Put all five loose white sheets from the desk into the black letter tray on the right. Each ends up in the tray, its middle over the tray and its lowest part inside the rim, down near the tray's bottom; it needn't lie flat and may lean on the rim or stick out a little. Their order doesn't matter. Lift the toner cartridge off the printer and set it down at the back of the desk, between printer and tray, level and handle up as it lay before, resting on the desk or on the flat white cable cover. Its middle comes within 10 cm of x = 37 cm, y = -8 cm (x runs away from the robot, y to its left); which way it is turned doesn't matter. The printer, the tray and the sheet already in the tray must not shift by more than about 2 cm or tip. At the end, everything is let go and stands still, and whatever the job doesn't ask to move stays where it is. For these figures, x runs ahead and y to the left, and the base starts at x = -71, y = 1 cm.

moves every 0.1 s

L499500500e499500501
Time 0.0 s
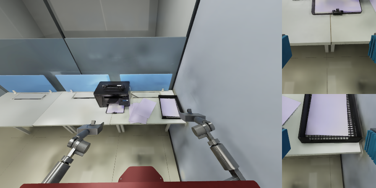C543 R595667371501567574600501498074e602628251 L406683353498567574600500502074e403631232 E500543

L497503499498501501500e497499503
L493505498495503502500e494499507
L490506498493504503500e491498510
L489505498493505503500e488497512
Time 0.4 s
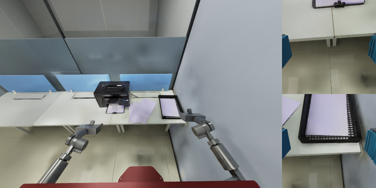C543 R595667371501567574600501498074e602628251 L403685352500573569600504497074e400631235 E500543

L488505496492506503500e486496513
L488504495490508503500e484495516
L491501494490511502500e483494518
L493497493490513501500e481492518
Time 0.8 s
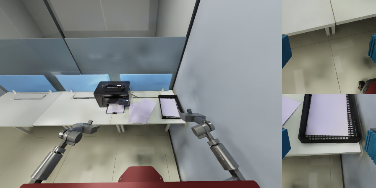C543 R595667371501567574600501498074e602628251 L398686349506582557598506481074e393629241 E500543

L496494491490516501500e480490520
L499488490491518500500e480489520
L502483489491520499500e479487521
L505478488493522498500e479485521
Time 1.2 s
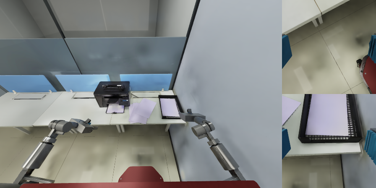C543 R595667371501567574600501498074e602628251 L399680345521588542588502452074e384624250 E500543

L507473485495524497500e479485518
L508469483496525496500e480483518
L509465482498526496500e481482517
L508462481500527496500e482482516
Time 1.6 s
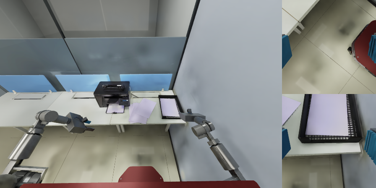C543 R595667371501567574600501498074e602628251 L402666337540588526562495422074e375617256 E500543

L508462480501526495500e483482514
L507462479502525495500e484483512
L505464479503523496500e486484510
L503467480503521496500e488485509
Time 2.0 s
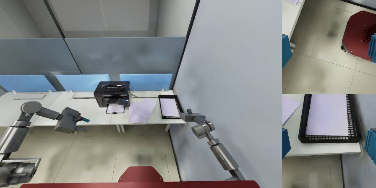C543 R595667371501567574600501498074e602628251 L405650329553584513529497404074e369610261 E500543

L502471482503519496500e490487508
L501477486503515497500e492489505
L500484489502510498500e494492503
L500491493501506499500e497496502
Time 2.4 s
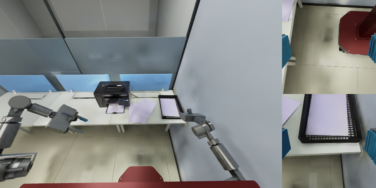C543 R595667371501567574600501498074e602628251 L406641324558581506509500400074e366606263 E500543

L500497497e499498501
hold
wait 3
R495501500e500500501
R482503500499498502500e499499502
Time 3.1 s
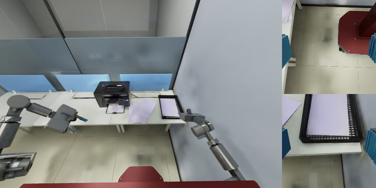C543 R593667371500567574600501499074e601628252 L406640323559581505508501400074e365606263 E500543

R466507498497495505500e498499505
R450511496496494507500e497498507
R437515491494493508500e496497509
R428518484492492509500e495497510
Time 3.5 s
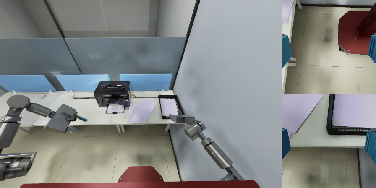C543 R569672367486572568599513508074e600627255 L406640323559581505508501400074e365606263 E500543

R422522476490491509500e494496511
R421527466488491508500e493496512
R424531457486492506500e492495513
R430534448484492504500e491495513
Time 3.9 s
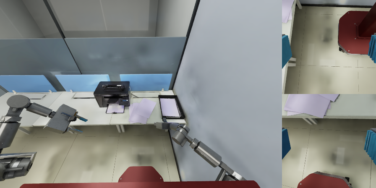C543 R536685350470581550595526516074e597625260 L406640323559581505508501400074e365606263 E500543

R440536442483493502500e491495513
R453538438483495500500e491495512
R466540435483496497500e491495511
R479540435484497495500e491495511
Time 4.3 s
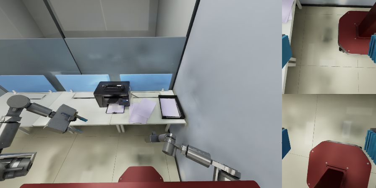C543 R518702322469592525595528515074e593623265 L406640323559581505508501400074e365606263 E500543

R490537439485499493500e491495510
R501535443487500491500e490495509
R509531451489500490500e491496507
R515527458491501490500e492496506
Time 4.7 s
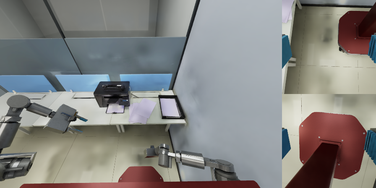C543 R519717298482598507598517509074e589622268 L406640323559581505508501400074e365606263 E500543

R516522466493502491500e494497505
R516517474494502492500e494497504
R513512482496501494500e496498503
R508506491498500497500e499499502
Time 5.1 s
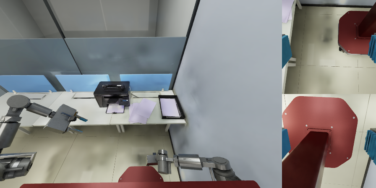C543 R526724288493600500600507506074e586621270 L406640323559581505508501400074e365606263 E500543

R503502497e500500501
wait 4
B505500500
B510501498
B514502497
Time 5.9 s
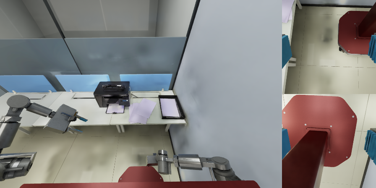C543 R526724288493600499600507506074e586621270 L406640323559581505508501400074e365606263 E500543

B518503497
B519503497
B519503497
B519503497
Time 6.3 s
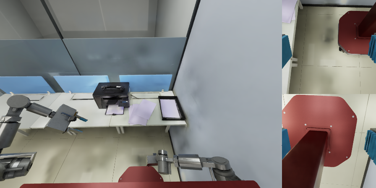C543 R526724288493600499600507506074e586621270 L406640323559581505508501400074e365606263 E500543

B519503496
B519503496
B519503496
B518503497
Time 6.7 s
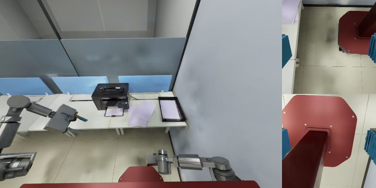C543 R526724288493600499600507506074e586621270 L406640323559581505508501400074e365606263 E500543

B518503497
B518503496
B519503496
B519503497
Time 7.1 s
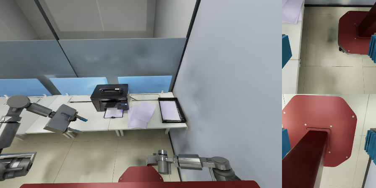C543 R526724288493600499600507506074e586621270 L406640323559581505508501400074e365606263 E500543

B519503497
B519503496
B519503496
B519503496
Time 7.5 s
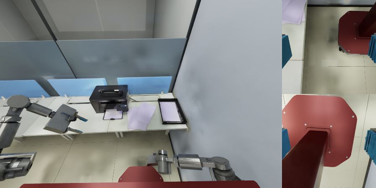C543 R526724288493600499600507506074e586621270 L406640323559581505508501400074e365606263 E500543

B519503497
B518503497
B518503497
B518503496
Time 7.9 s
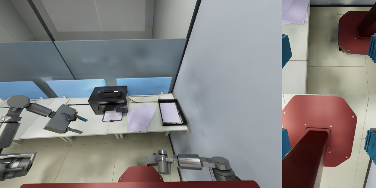C543 R526724288493600499600507506074e586621270 L406640323559581505508501400074e365606263 E500543

B519503496
B519503497
B519503497
B519503496
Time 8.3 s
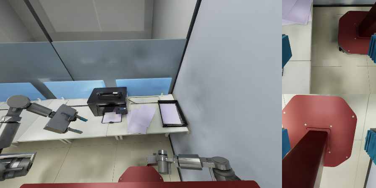C543 R526724288493600499600507506074e586621270 L406640323559581505508501400074e365606263 E500543

B519503496
B519503496
B519503496
B519503497
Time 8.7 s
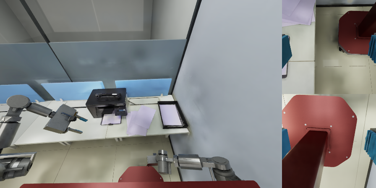C543 R526724288493600499600507506074e586621270 L406640323559581505508501400074e365606263 E500543

B518503497
B518503497
B518503496
B519503496
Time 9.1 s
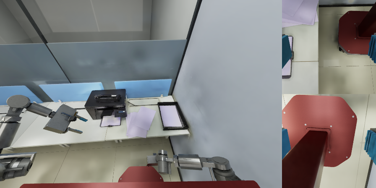C543 R526724288493600499600507506074e586621270 L406640323559581505508501400074e365606263 E500543

B519503496
B519503496
B519503497
B519503497
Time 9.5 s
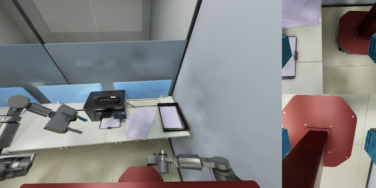C543 R526724288493600499600507506074e586621270 L406640323559581505508501400074e365606263 E500543

B519503497
B519503496
B519503496
B519503496
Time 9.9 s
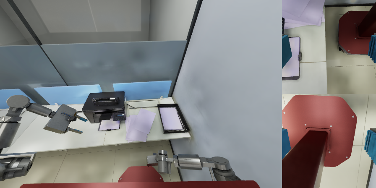C543 R526724288493600499600507506074e586621270 L406640323559581505508501400074e365606263 E500543

B518503497
B518503497
B518504497
B519504496
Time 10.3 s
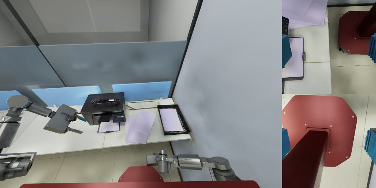C543 R526724288493600499600507506074e586621270 L406640323559581505508501400074e365606263 E500543

B519503496
B519503496
B519503497
B519503497
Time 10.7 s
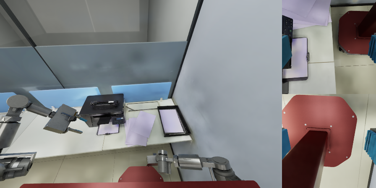C543 R526724288493600499600507506074e586621270 L406640323559581505508501400074e365606263 E500543

B519503497
B519503496
B519503496
B519503496
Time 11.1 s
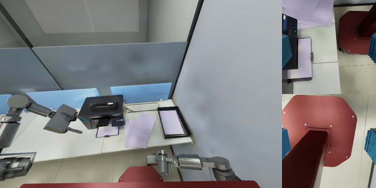C543 R526724288493600499600507506074e586621270 L406640323559581505508501400074e365606263 E500543

B518503496
B518503496
B518503497
B519503497
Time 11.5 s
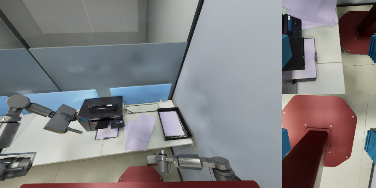C543 R526724288493600499600507506074e586621270 L406640323559581505508501400074e365606263 E500543

B519504497
B519504496
B519504496
B519503496
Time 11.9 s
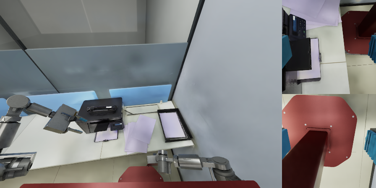C543 R526724288493600499600507506074e586621270 L406640323559581505508501400074e365606263 E500543

B519503497
B519503497
B519503496
B518503496
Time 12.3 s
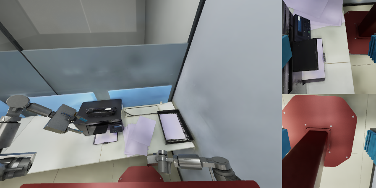C543 R526724288493600499600507506074e586621270 L406640323559581505508501400074e365606263 E500543

B518503496
B518503497
B519503497
B519503496
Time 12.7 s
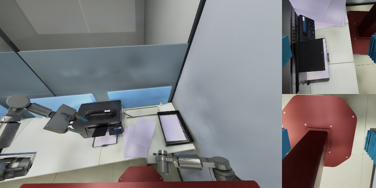C543 R526724288493600499600507506074e586621270 L406640323559581505508501400074e365606263 E500543

B519503496
B519503496
B519503497
B519503497
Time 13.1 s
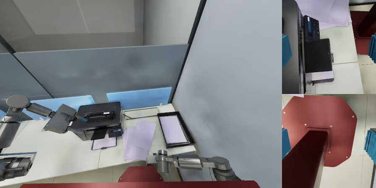C543 R526724288493600499600507506074e586621270 L406640323559581505508501400074e365606263 E500543

B519504497
B519504496
B518504496
B518503496
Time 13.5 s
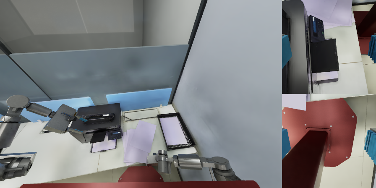C543 R526724288493600499600507506074e586621270 L406640323559581505508501400074e365606263 E500543

B518503497
B519503497
B519503497
B519503496
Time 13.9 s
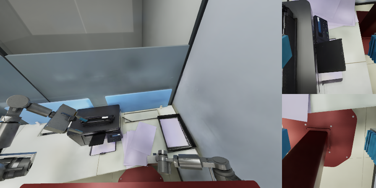C543 R526724288493600499600507506074e586621270 L406640323559581505508501400074e365606263 E500543

B519503496
B519503496
B519503496
B519503497
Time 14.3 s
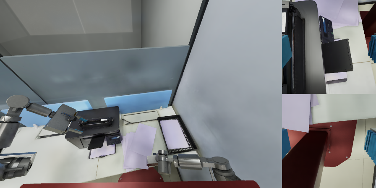C543 R526724288493600499600507506074e586621270 L406640323559581505508501400074e365606263 E500543

B518503497
B518503497
B518503496
B519503496
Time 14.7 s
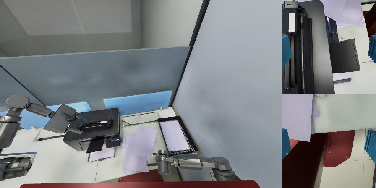C543 R526724288493600499600507506074e586621270 L406640323559581505508501400074e365606263 E500543

B519503496
B519502497
B519502497
B519502497
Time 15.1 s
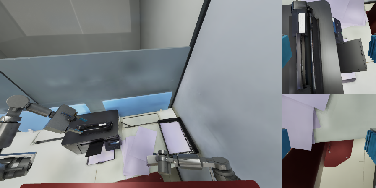C543 R526724288493600499600507506074e586621270 L406640323559581505508501400074e365606263 E500543

B519502496
B519503496
B519503496
B519503496
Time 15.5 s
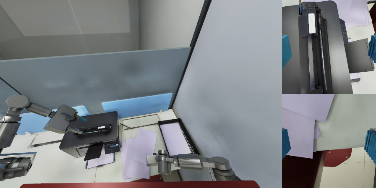C543 R526724288493600499600507506074e586621270 L406640323559581505508501400074e365606263 E500543

B519502497
B519502497
B518502497
B513502497
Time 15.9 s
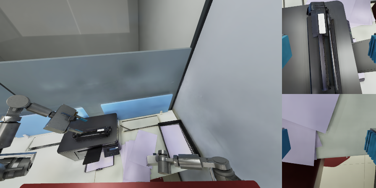C543 R526724288493600499600507506074e586621270 L406640323559581505508501400074e365606263 E500543

B508501498
hold
hold
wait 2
R497504503499500498500
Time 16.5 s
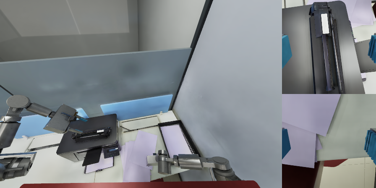C543 R526725288494600499600506506074e585620270 L406640323559581505508501400074e365606263 E500543

R494509505498500497500
R491509505497500497500
R493509506497500497500
R492508506497500497500
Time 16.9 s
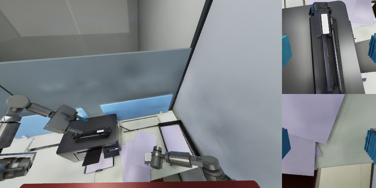C543 R524729291500600495600501506074e572618269 L406640323559581505508501400074e365606263 E500543

R492507504497501497500
R491506503497501498500
R493505502499500500500
R494502502499501499500e489491507
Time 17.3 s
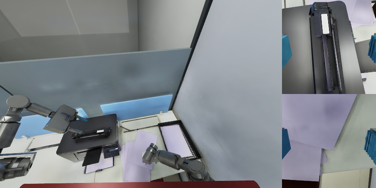C543 R521731292501600492600499506074e556614265 L406640323559581505508501400074e365606263 E500543

R497504502498500498500e494498517
R500506506497500497500
R498506503
R499506501
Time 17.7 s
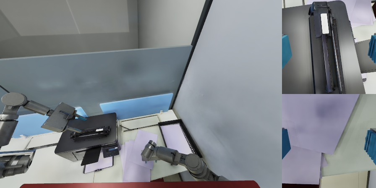C543 R521728294504599490600497506074e554610270 L406636323559581505507500400074e365604265 E500543

R501506501e498500505 L500495500
R501506501e499501506 L499495500
R500505501 L500495500
R501505501 L500497500
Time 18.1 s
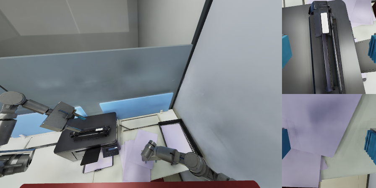C543 R521728294504599490600497506074e554609271 L406634323559581505507500400074e364603265 E500543

R500505500501501500500 L500497500
R500505500
R501504500 L500498500
R501504501e498500505
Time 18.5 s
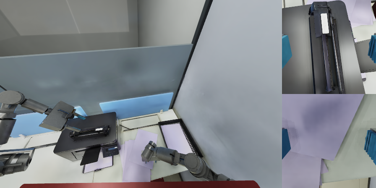C543 R521729293503599490600497505074e554609270 L406633323559581505507500400074e364603266 E500543

R500505500e497500505
R501505501
R500504501
R500504501
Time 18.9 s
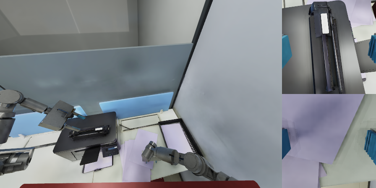C543 R522730294504599491600497505074e553609271 L406632323559581505507500400074e364602266 E500543

R501505500
R500505500
R500502499
hold
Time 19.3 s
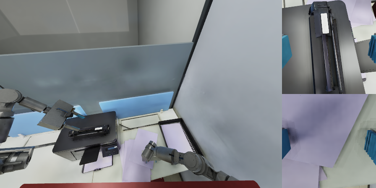C543 R521729294504599490600497505074e553608272 L406630323559581505507500400074e364602267 E500543

hold
hold
Re496500497
Re496501496
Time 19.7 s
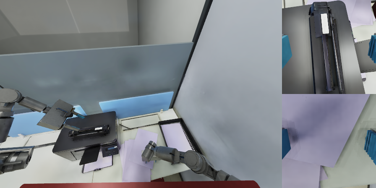C543 R521729294503600491600497506074e554608272 L406630323559581505507500400074e364601267 E500543

Re495499497
Re494498497
Re494499497
Re494499497
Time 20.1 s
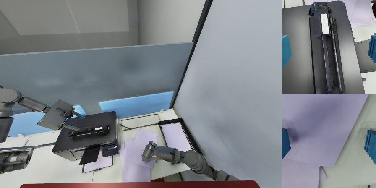C543 R521729294504600491600497505074e554608272 L406630323559581505507500400074e364601267 E500543

Re493499496
Re493499496
Re493498497
Re493498497
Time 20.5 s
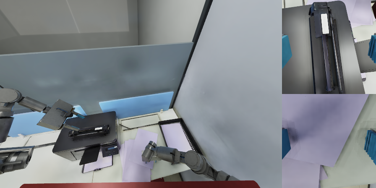C543 R521729294503600491600497505074e555609272 L406630323559581505507500400074e364601267 E500543

Re493498497
Re492498497
Re493498497
Re492497497
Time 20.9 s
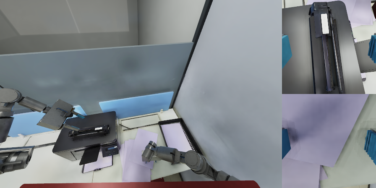C543 R521729294503600491600497505074e556608274 L406630323559581505507500400074e364601267 E500543

Re492498497
Re492498497
R499503501506500506500
R499505502511500511500
R502503503508498509500e533491529
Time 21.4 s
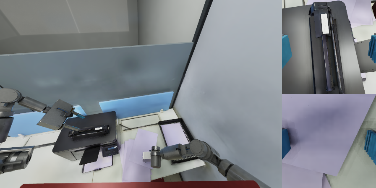C543 R521731295496600500600504505074e563606282 L406630323559581505507500400074e364601267 E500543

R503504498502498504500e515503505
R497504500500500501487
R492502498500500500487
R490501498500500500483
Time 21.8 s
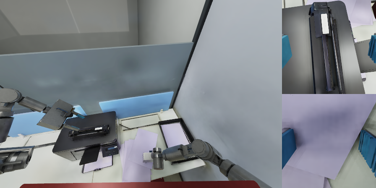C543 R519732294493600501600507506058e565607282 L406630323559581505507500400074e364601267 E500543

R490501499499500500486
R490501499499500500483
R490501498500500500487
R491501498500501500483e493508486
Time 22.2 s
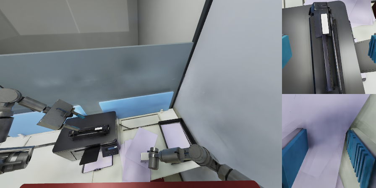C543 R515732294493600501600507505033e561608278 L406630323559581505507500400074e364601267 E500543

R493501498500500500486e494508486
R497502498500500500483
R499501499500500500486
R500500499500500500495
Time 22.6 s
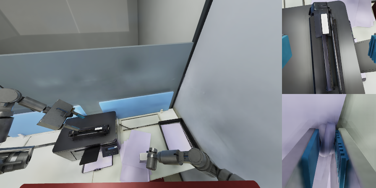C543 R513732294493600501600507505015e560610275 L406630323559581505507500400074e364601267 E500543

hold
hold
hold
R500501500500500500486
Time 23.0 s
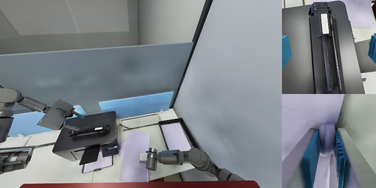C543 R513732294493600501600507505011e560610275 L406630323559581505507500400074e364601267 E500543

R500501500500500500486
R500500500500500500491
R500500500500500500491
R500501500500500500492
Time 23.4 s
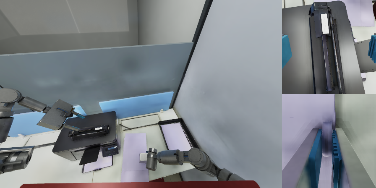C543 R513732294493600500600507505009e560610275 L406630323559581505507500400074e364601267 E500543

hold
hold
R501494500
R501488500
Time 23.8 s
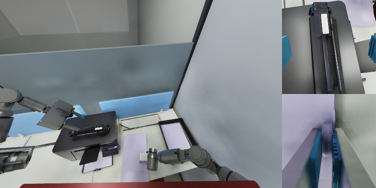C543 R513730293493600500600507505009e561609278 L406630323559581505507500400074e364601267 E500543

R503487503
R502493502
R503493503
R505490502500499499492
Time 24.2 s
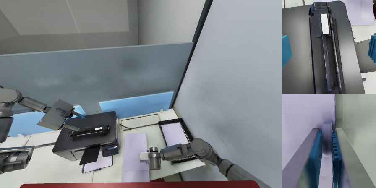C543 R514726294493600500600507506009e565605283 L406630323559581505507500400074e364601267 E500543

R506489503e513499507
R505490502e514501505
R508491502500500498492
R510491502500499497492
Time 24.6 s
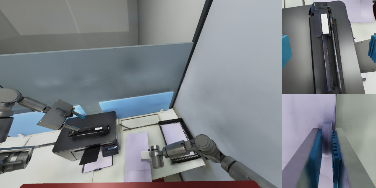C543 R517721294495600500600505507009e570604287 L406630323559581505507500400074e364601267 E500543

R509490504
R509491504500498499492e514501503
R510491504500498498492e514504501
R508494502
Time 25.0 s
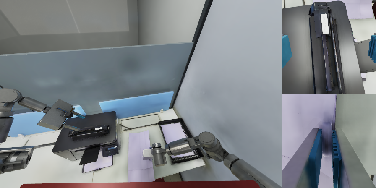C543 R521717296498600501600502509009e574603289 L406630323559581505507500400074e364601267 E500543

R507494502500500499492
R509491503500499498492
R509490503
R509491503501499498492e512504500
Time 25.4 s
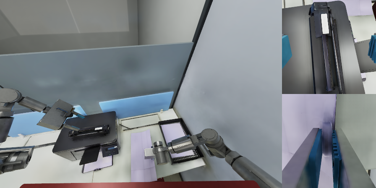C543 R524713297500600501600500510009e578601292 L406630323559581505507500400074e364601267 E500543

R510491503e512506498
R507494502500499499492
R507494502500499498492
R509491503500499498492
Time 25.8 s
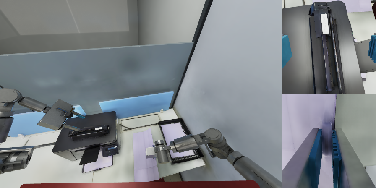C543 R528710298502600502599497512009e581601292 L406630323559581505507500400074e364601267 E500543

R510490503500499498492e511503499
R510491503500499498492e512506497
R509492502
R507494502500499499492
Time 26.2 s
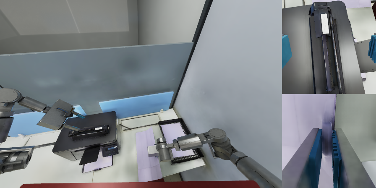C543 R532705299505600501599495513009e586601292 L406630323559581505507500400074e364601267 E500543

R508493502500499498492
R509491503500499498492e508504498
R509491503500499498492e510506496
R510492501500499498492
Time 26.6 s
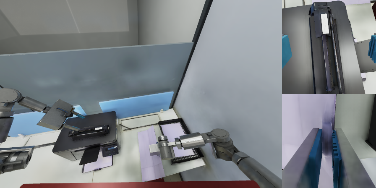C543 R535701300507600502599492514009e589602292 L406630323559581505507500400074e364601267 E500543

R510491502
R507493503500499499492
R503498502e502505496
Re501507495
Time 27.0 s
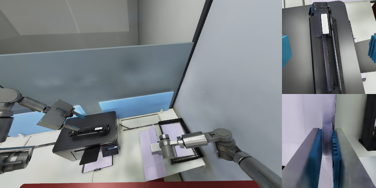C543 R537699301508600502598492516009e591601293 L406630323559581505507500400074e364601267 E500543

hold
hold
hold
hold
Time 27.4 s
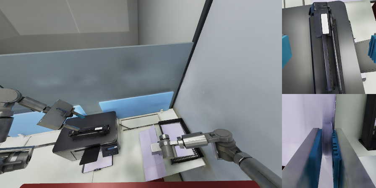C543 R537699301508600502598491516009e592602292 L406630323559581505507500400074e364601267 E500543

hold
R517508511502500497492e506501500
R564524537505500490492e522500499
R617534560508500483492e539498497
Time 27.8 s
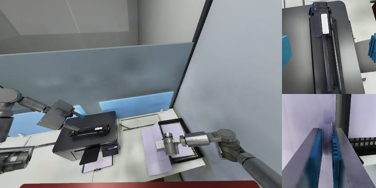C543 R557706313519598508597480516009e597602292 L406630323559581505507500400074e364601267 E500543

R651530563509499479492e547497494
R648517549506497479492e543496492
R600505527503498486492e527497493
R538501509501500495492e511499497
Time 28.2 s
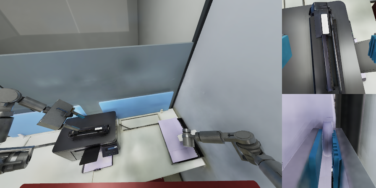C543 R607712332542589516588456515009e612600290 L406630323559581505507500400074e364601267 E500543

R506501501
hold
hold
hold
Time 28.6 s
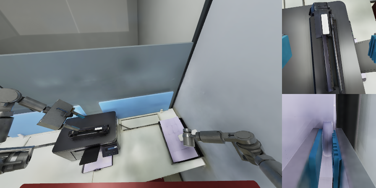C543 R608712332542589516588455515009e613600290 L406630323559581505507500400074e364601267 E500543

hold
hold
hold
R500502500
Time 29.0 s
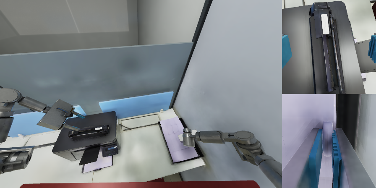C543 R608712332542589516588456515009e612600289 L406630323559581505507500400074e364601267 E500543

R500504500
R500504500
R500504500
R500505500e499508494
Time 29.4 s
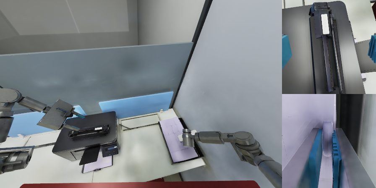C543 R607714332542589516588456516009e612601289 L406630323559581505507500400074e364601267 E500543

R500505500e499509493
R500505499
R500503500
R500503500
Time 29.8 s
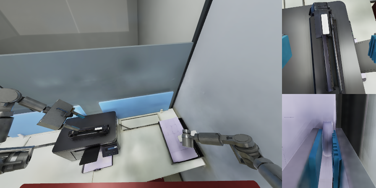C543 R608715332542589516588456516009e611603287 L406630323559581505507500400074e364601267 E500543

R500504500
R500504500
R500504500
R500503500500500500532
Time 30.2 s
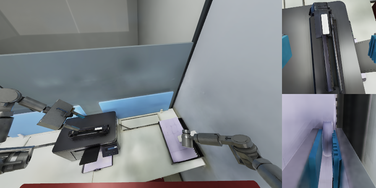C543 R608716332542589516588456515017e610604287 L406630323559581505507500400074e364601267 E500543

R500501500500500500532
R500500500500500500515
hold
hold
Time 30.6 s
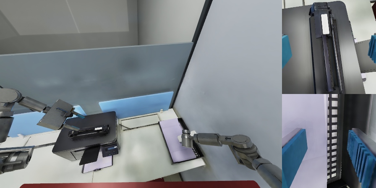C543 R607716332542589516588456515040e609604287 L406630323559581505507500400074e364601267 E500543

hold
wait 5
R488495507501500501500e493499504
R459481525501501503500e476493514
R427465537500501506500e457486522
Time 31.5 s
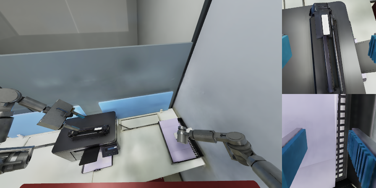C543 R595711338539591516590458515040e603602290 L406630323559581505507500400074e364601267 E500543

R407454535499500509500e449480523
R414455524498499509500e454479518
R441470511498499506500e469485510
R477489503e488494503
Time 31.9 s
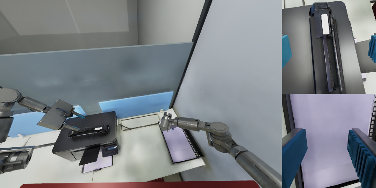C543 R565695346529595514594469517040e586595297 L406630323559581505507500400074e364602267 E500543

R496499500
hold
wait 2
L507514502500497500500e505510495
L520540506500491500500e516527485
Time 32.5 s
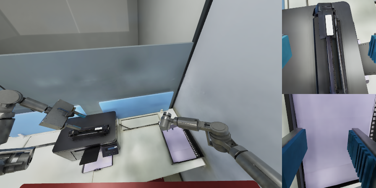C543 R564695346529595514594469517040e585595297 L408634325558581509512502401074e365603266 E500543

L523544504499491500500e518529482
L512521500499496500500e509514491
L502504500
hold
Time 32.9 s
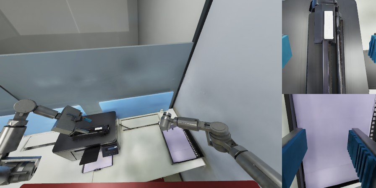C543 R564695346529595514594469517040e585595297 L413643325558581510517500401074e369610262 E500543

hold
hold
L496504500500500500474
L492509500500500500474
L491511499500500500491
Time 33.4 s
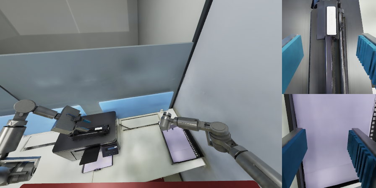C543 R564695346529595514594469517040e585595297 L411644326558581511517501401051e369610261 E500543

L491511499
L490510499
L493507499
L496509499500499500482
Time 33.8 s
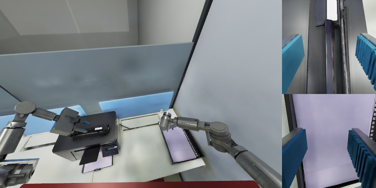C543 R564695346529595514594469517040e585595297 L408648325558581511517501402043e368610259 E500543

L496513500500500500482
L496514500500500500494
L498507500500500500467
L499502499500500500467
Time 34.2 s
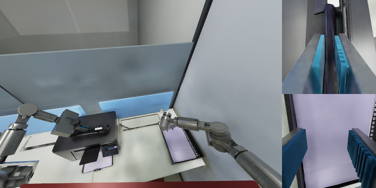C543 R564695346529595514594469517040e585595297 L406652325558581511518501402009e368611258 E500543

L500501499500500500491
L500500500500500500492
L500500500500500500492
L500495500
L500489500
L500486500
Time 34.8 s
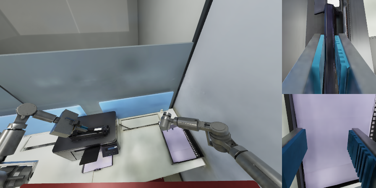C543 R564695346529595514594469517040e585595297 L406650324557581510517499402009e368611258 E500543

L500486501
L500486501
L500486501
L501486501
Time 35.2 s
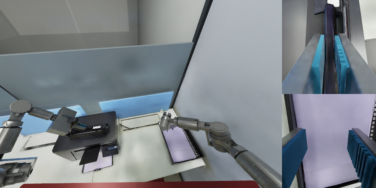C543 R564695346529595514594469517040e585595297 L406644324557581510518500402009e367609260 E500543

L501486500
L500486500
L500486501
L500492501
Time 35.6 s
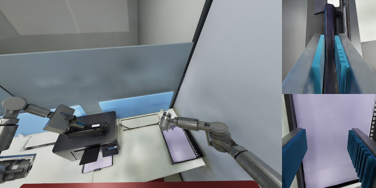C543 R564695346529595514594469517040e585595297 L406639324557581510517500402009e366607262 E500543

hold
hold
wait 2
L503500502499499499492e501500501
L511502507498498499492e504500506
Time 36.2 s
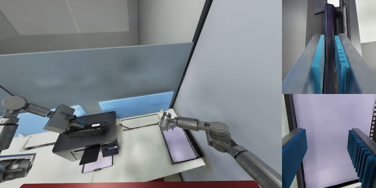C543 R564695346529595514594469517040e585595297 L407639325558581510519498402009e366607263 E500543

L521504513497496499492e507500511
L532505519495495498492e511499516
L541505523494494498492e515497522
L548505526494493499492e518496525
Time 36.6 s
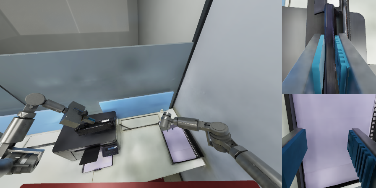C543 R564695346529595514594469517040e585595297 L421641334559581508528490404009e371605271 E500543

L554504526495493500492e520493527
L558503526496494501492e522490529
L561503524497494502492e525487531
L562501522499494503492e526485529
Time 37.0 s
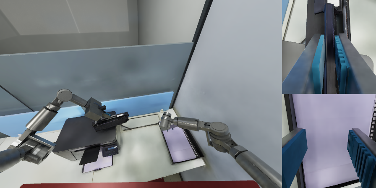C543 R564695346529595514594469517040e585595297 L447643345556582510539485409009e381601283 E500543

L560500519500495504492e527482529
L557499516502495505492e528480527
L552497515504496505492e526480523
L546495513505497504492e525480520
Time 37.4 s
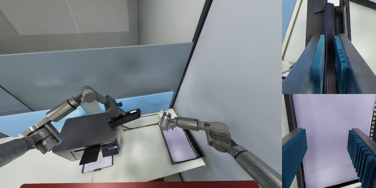C543 R564695346529595514594469517040e585595297 L470642353549586516546490412009e391593294 E500543

L538495510506497503492e521482515
L531496508505499502492e517485512
L522497506504500502492e514488509
L512497503503499501492e508494505
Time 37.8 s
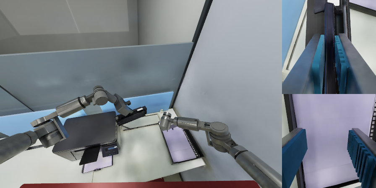C543 R564695346529595514594469517040e585595297 L482641356546586522549497413009e398587299 E500543

L504499501e503498501
hold
hold
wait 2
L503502504e504501500
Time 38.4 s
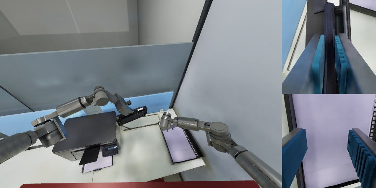C543 R564695346529595514594469517040e585595297 L482641356545586523549497413009e399587299 E500543

L507508514502497498492e510507499
L513515525503493496492e517514496
L516524531503491495492e526518494
L517532531504490496492e531521491
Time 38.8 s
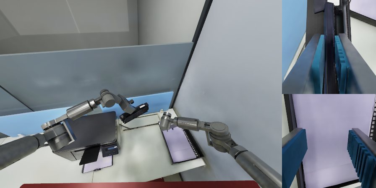C543 R564695346529595514594469517040e585595297 L487649368547582532559499419009e408593297 E500543

L516540526503490497492e535521488
L516547517502492498492e536520485
L516551505501494499492e535518484
L517549494500496500492e532515483
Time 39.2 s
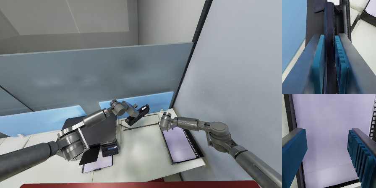C543 R564695346529595514594469517040e585595297 L493671374544581540568500427009e422601292 E500543

L515544487e527512485
L513535485499500501492e520509488
L508521489e513504493
L504507496e504503497
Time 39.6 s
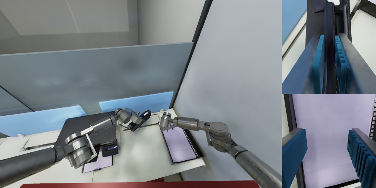C543 R564695346529595514594469517040e585595297 L497683369542582539569499427009e430604287 E500543

hold
hold
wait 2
L501506500
L500512500
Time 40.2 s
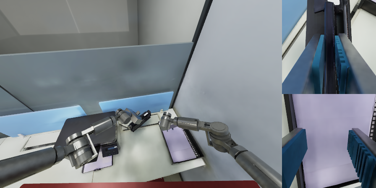C543 R564695346529595514594469517040e585595297 L497685369542582539568500427009e432603287 E500543

L500513500
L501513500
L501513500
L501513501
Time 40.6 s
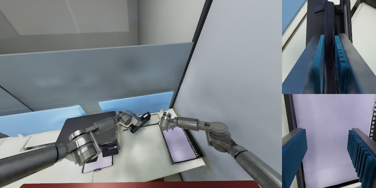C543 R565695346529595514593469517040e585595297 L497690369542582539568500427009e436599289 E500543

L503509501
L501512500
L500513501e502505504
L500514501e501509504
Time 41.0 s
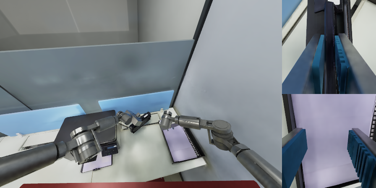C543 R565691346529595514593468517040e587593298 L498691369543581539568499427009e438595290 E500543

R500497500 L500514500
R500496500 L500515500
R500495501 L500515500
R500495500 L500513500
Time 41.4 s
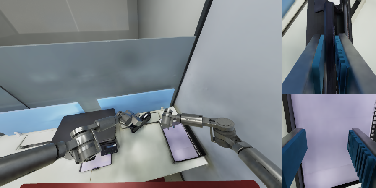C543 R565686346529595514593468517040e590590300 L498691369543581539568500427009e438595291 E500543

R500494500 L500513500
R500494500 L500514500
R500495500 L500515500
R500495500 L500515500
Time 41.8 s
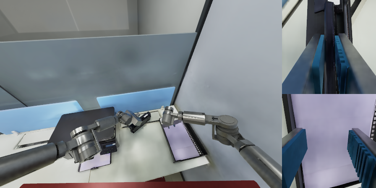C543 R565680346530595514593468517040e592587301 L498691369542581539568500427009e438595291 E500543

R500494500 L500515500
R500494500 L500515500
R500494500 L500513500
R501494500 L500510500
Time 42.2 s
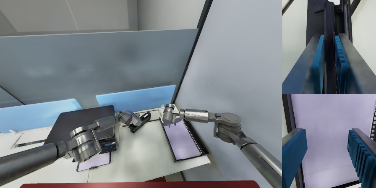C543 R565675346530595514593468517040e594585302 L498691369542581539568500427009e438595291 E500543

R500494500 L500508500
R500494500 L500507500
R500495500 L500505500
R500496500 L500505500
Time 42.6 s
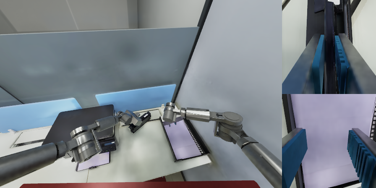C543 R565672346529595514593468517040e594584302 L498691369543581540568500427009e438595291 E500543

R500496500 L500505500
R500497500 L500503500500500500529
R500497500 L500502499500500500529
L499502499500500500512
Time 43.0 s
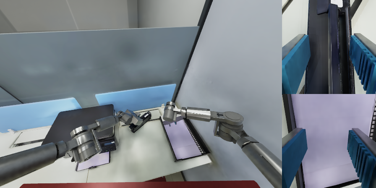C543 R565671346529595514593468517040e595583303 L499690370543580541568500427037e438595291 E500543

L499502499
hold
hold
L499495500
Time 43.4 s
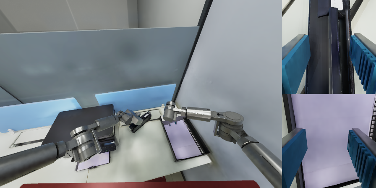C543 R565671346529595514593468516040e595583303 L499688370544580541569500427037e437596291 E500543

L500488500
L497490498
L497490499
L499492500
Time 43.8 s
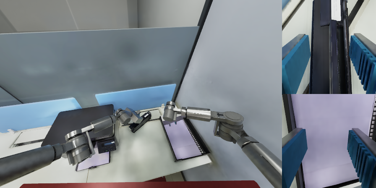C543 R565671346529595514593468516040e595583303 L499683370544580541568500427037e429601290 E500543

L498492498
L497490495
L496490494
L496489495
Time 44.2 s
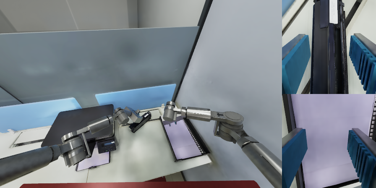C543 R565671346529595514593468516040e595583303 L498678369544580541568500427037e424604289 E500543

L497489495
L497489495e495508495
L497493497e499507495
L498498498
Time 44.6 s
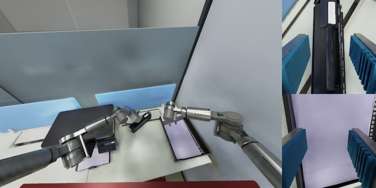C543 R565671346529595514593468516040e595583303 L497674367544580541568500427037e422606287 E500543

L500501499
hold
hold
hold
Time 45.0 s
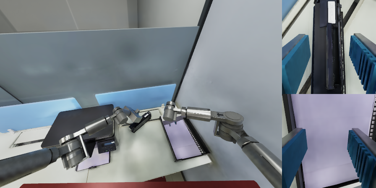C543 R565671346529595514593468516040e595583303 L497674367543580541568500427037e422606287 E500543

hold
hold
hold
hold
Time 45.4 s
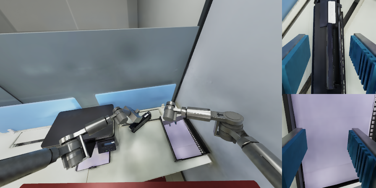C543 R565671346529595514593468516040e595583303 L497674367543580541568500427037e422606287 E500543

hold
hold
hold
hold
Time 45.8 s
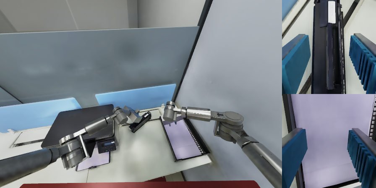C543 R565671346529595514593468516040e595583303 L497674367543580541568500427037e422606287 E500543

hold
hold
hold
hold
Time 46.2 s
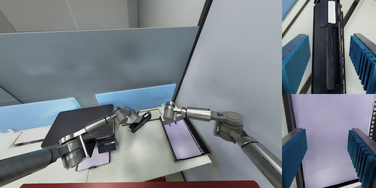C543 R565671346529595514593468516040e595583303 L497674367543580541568500427037e422606287 E500543

done
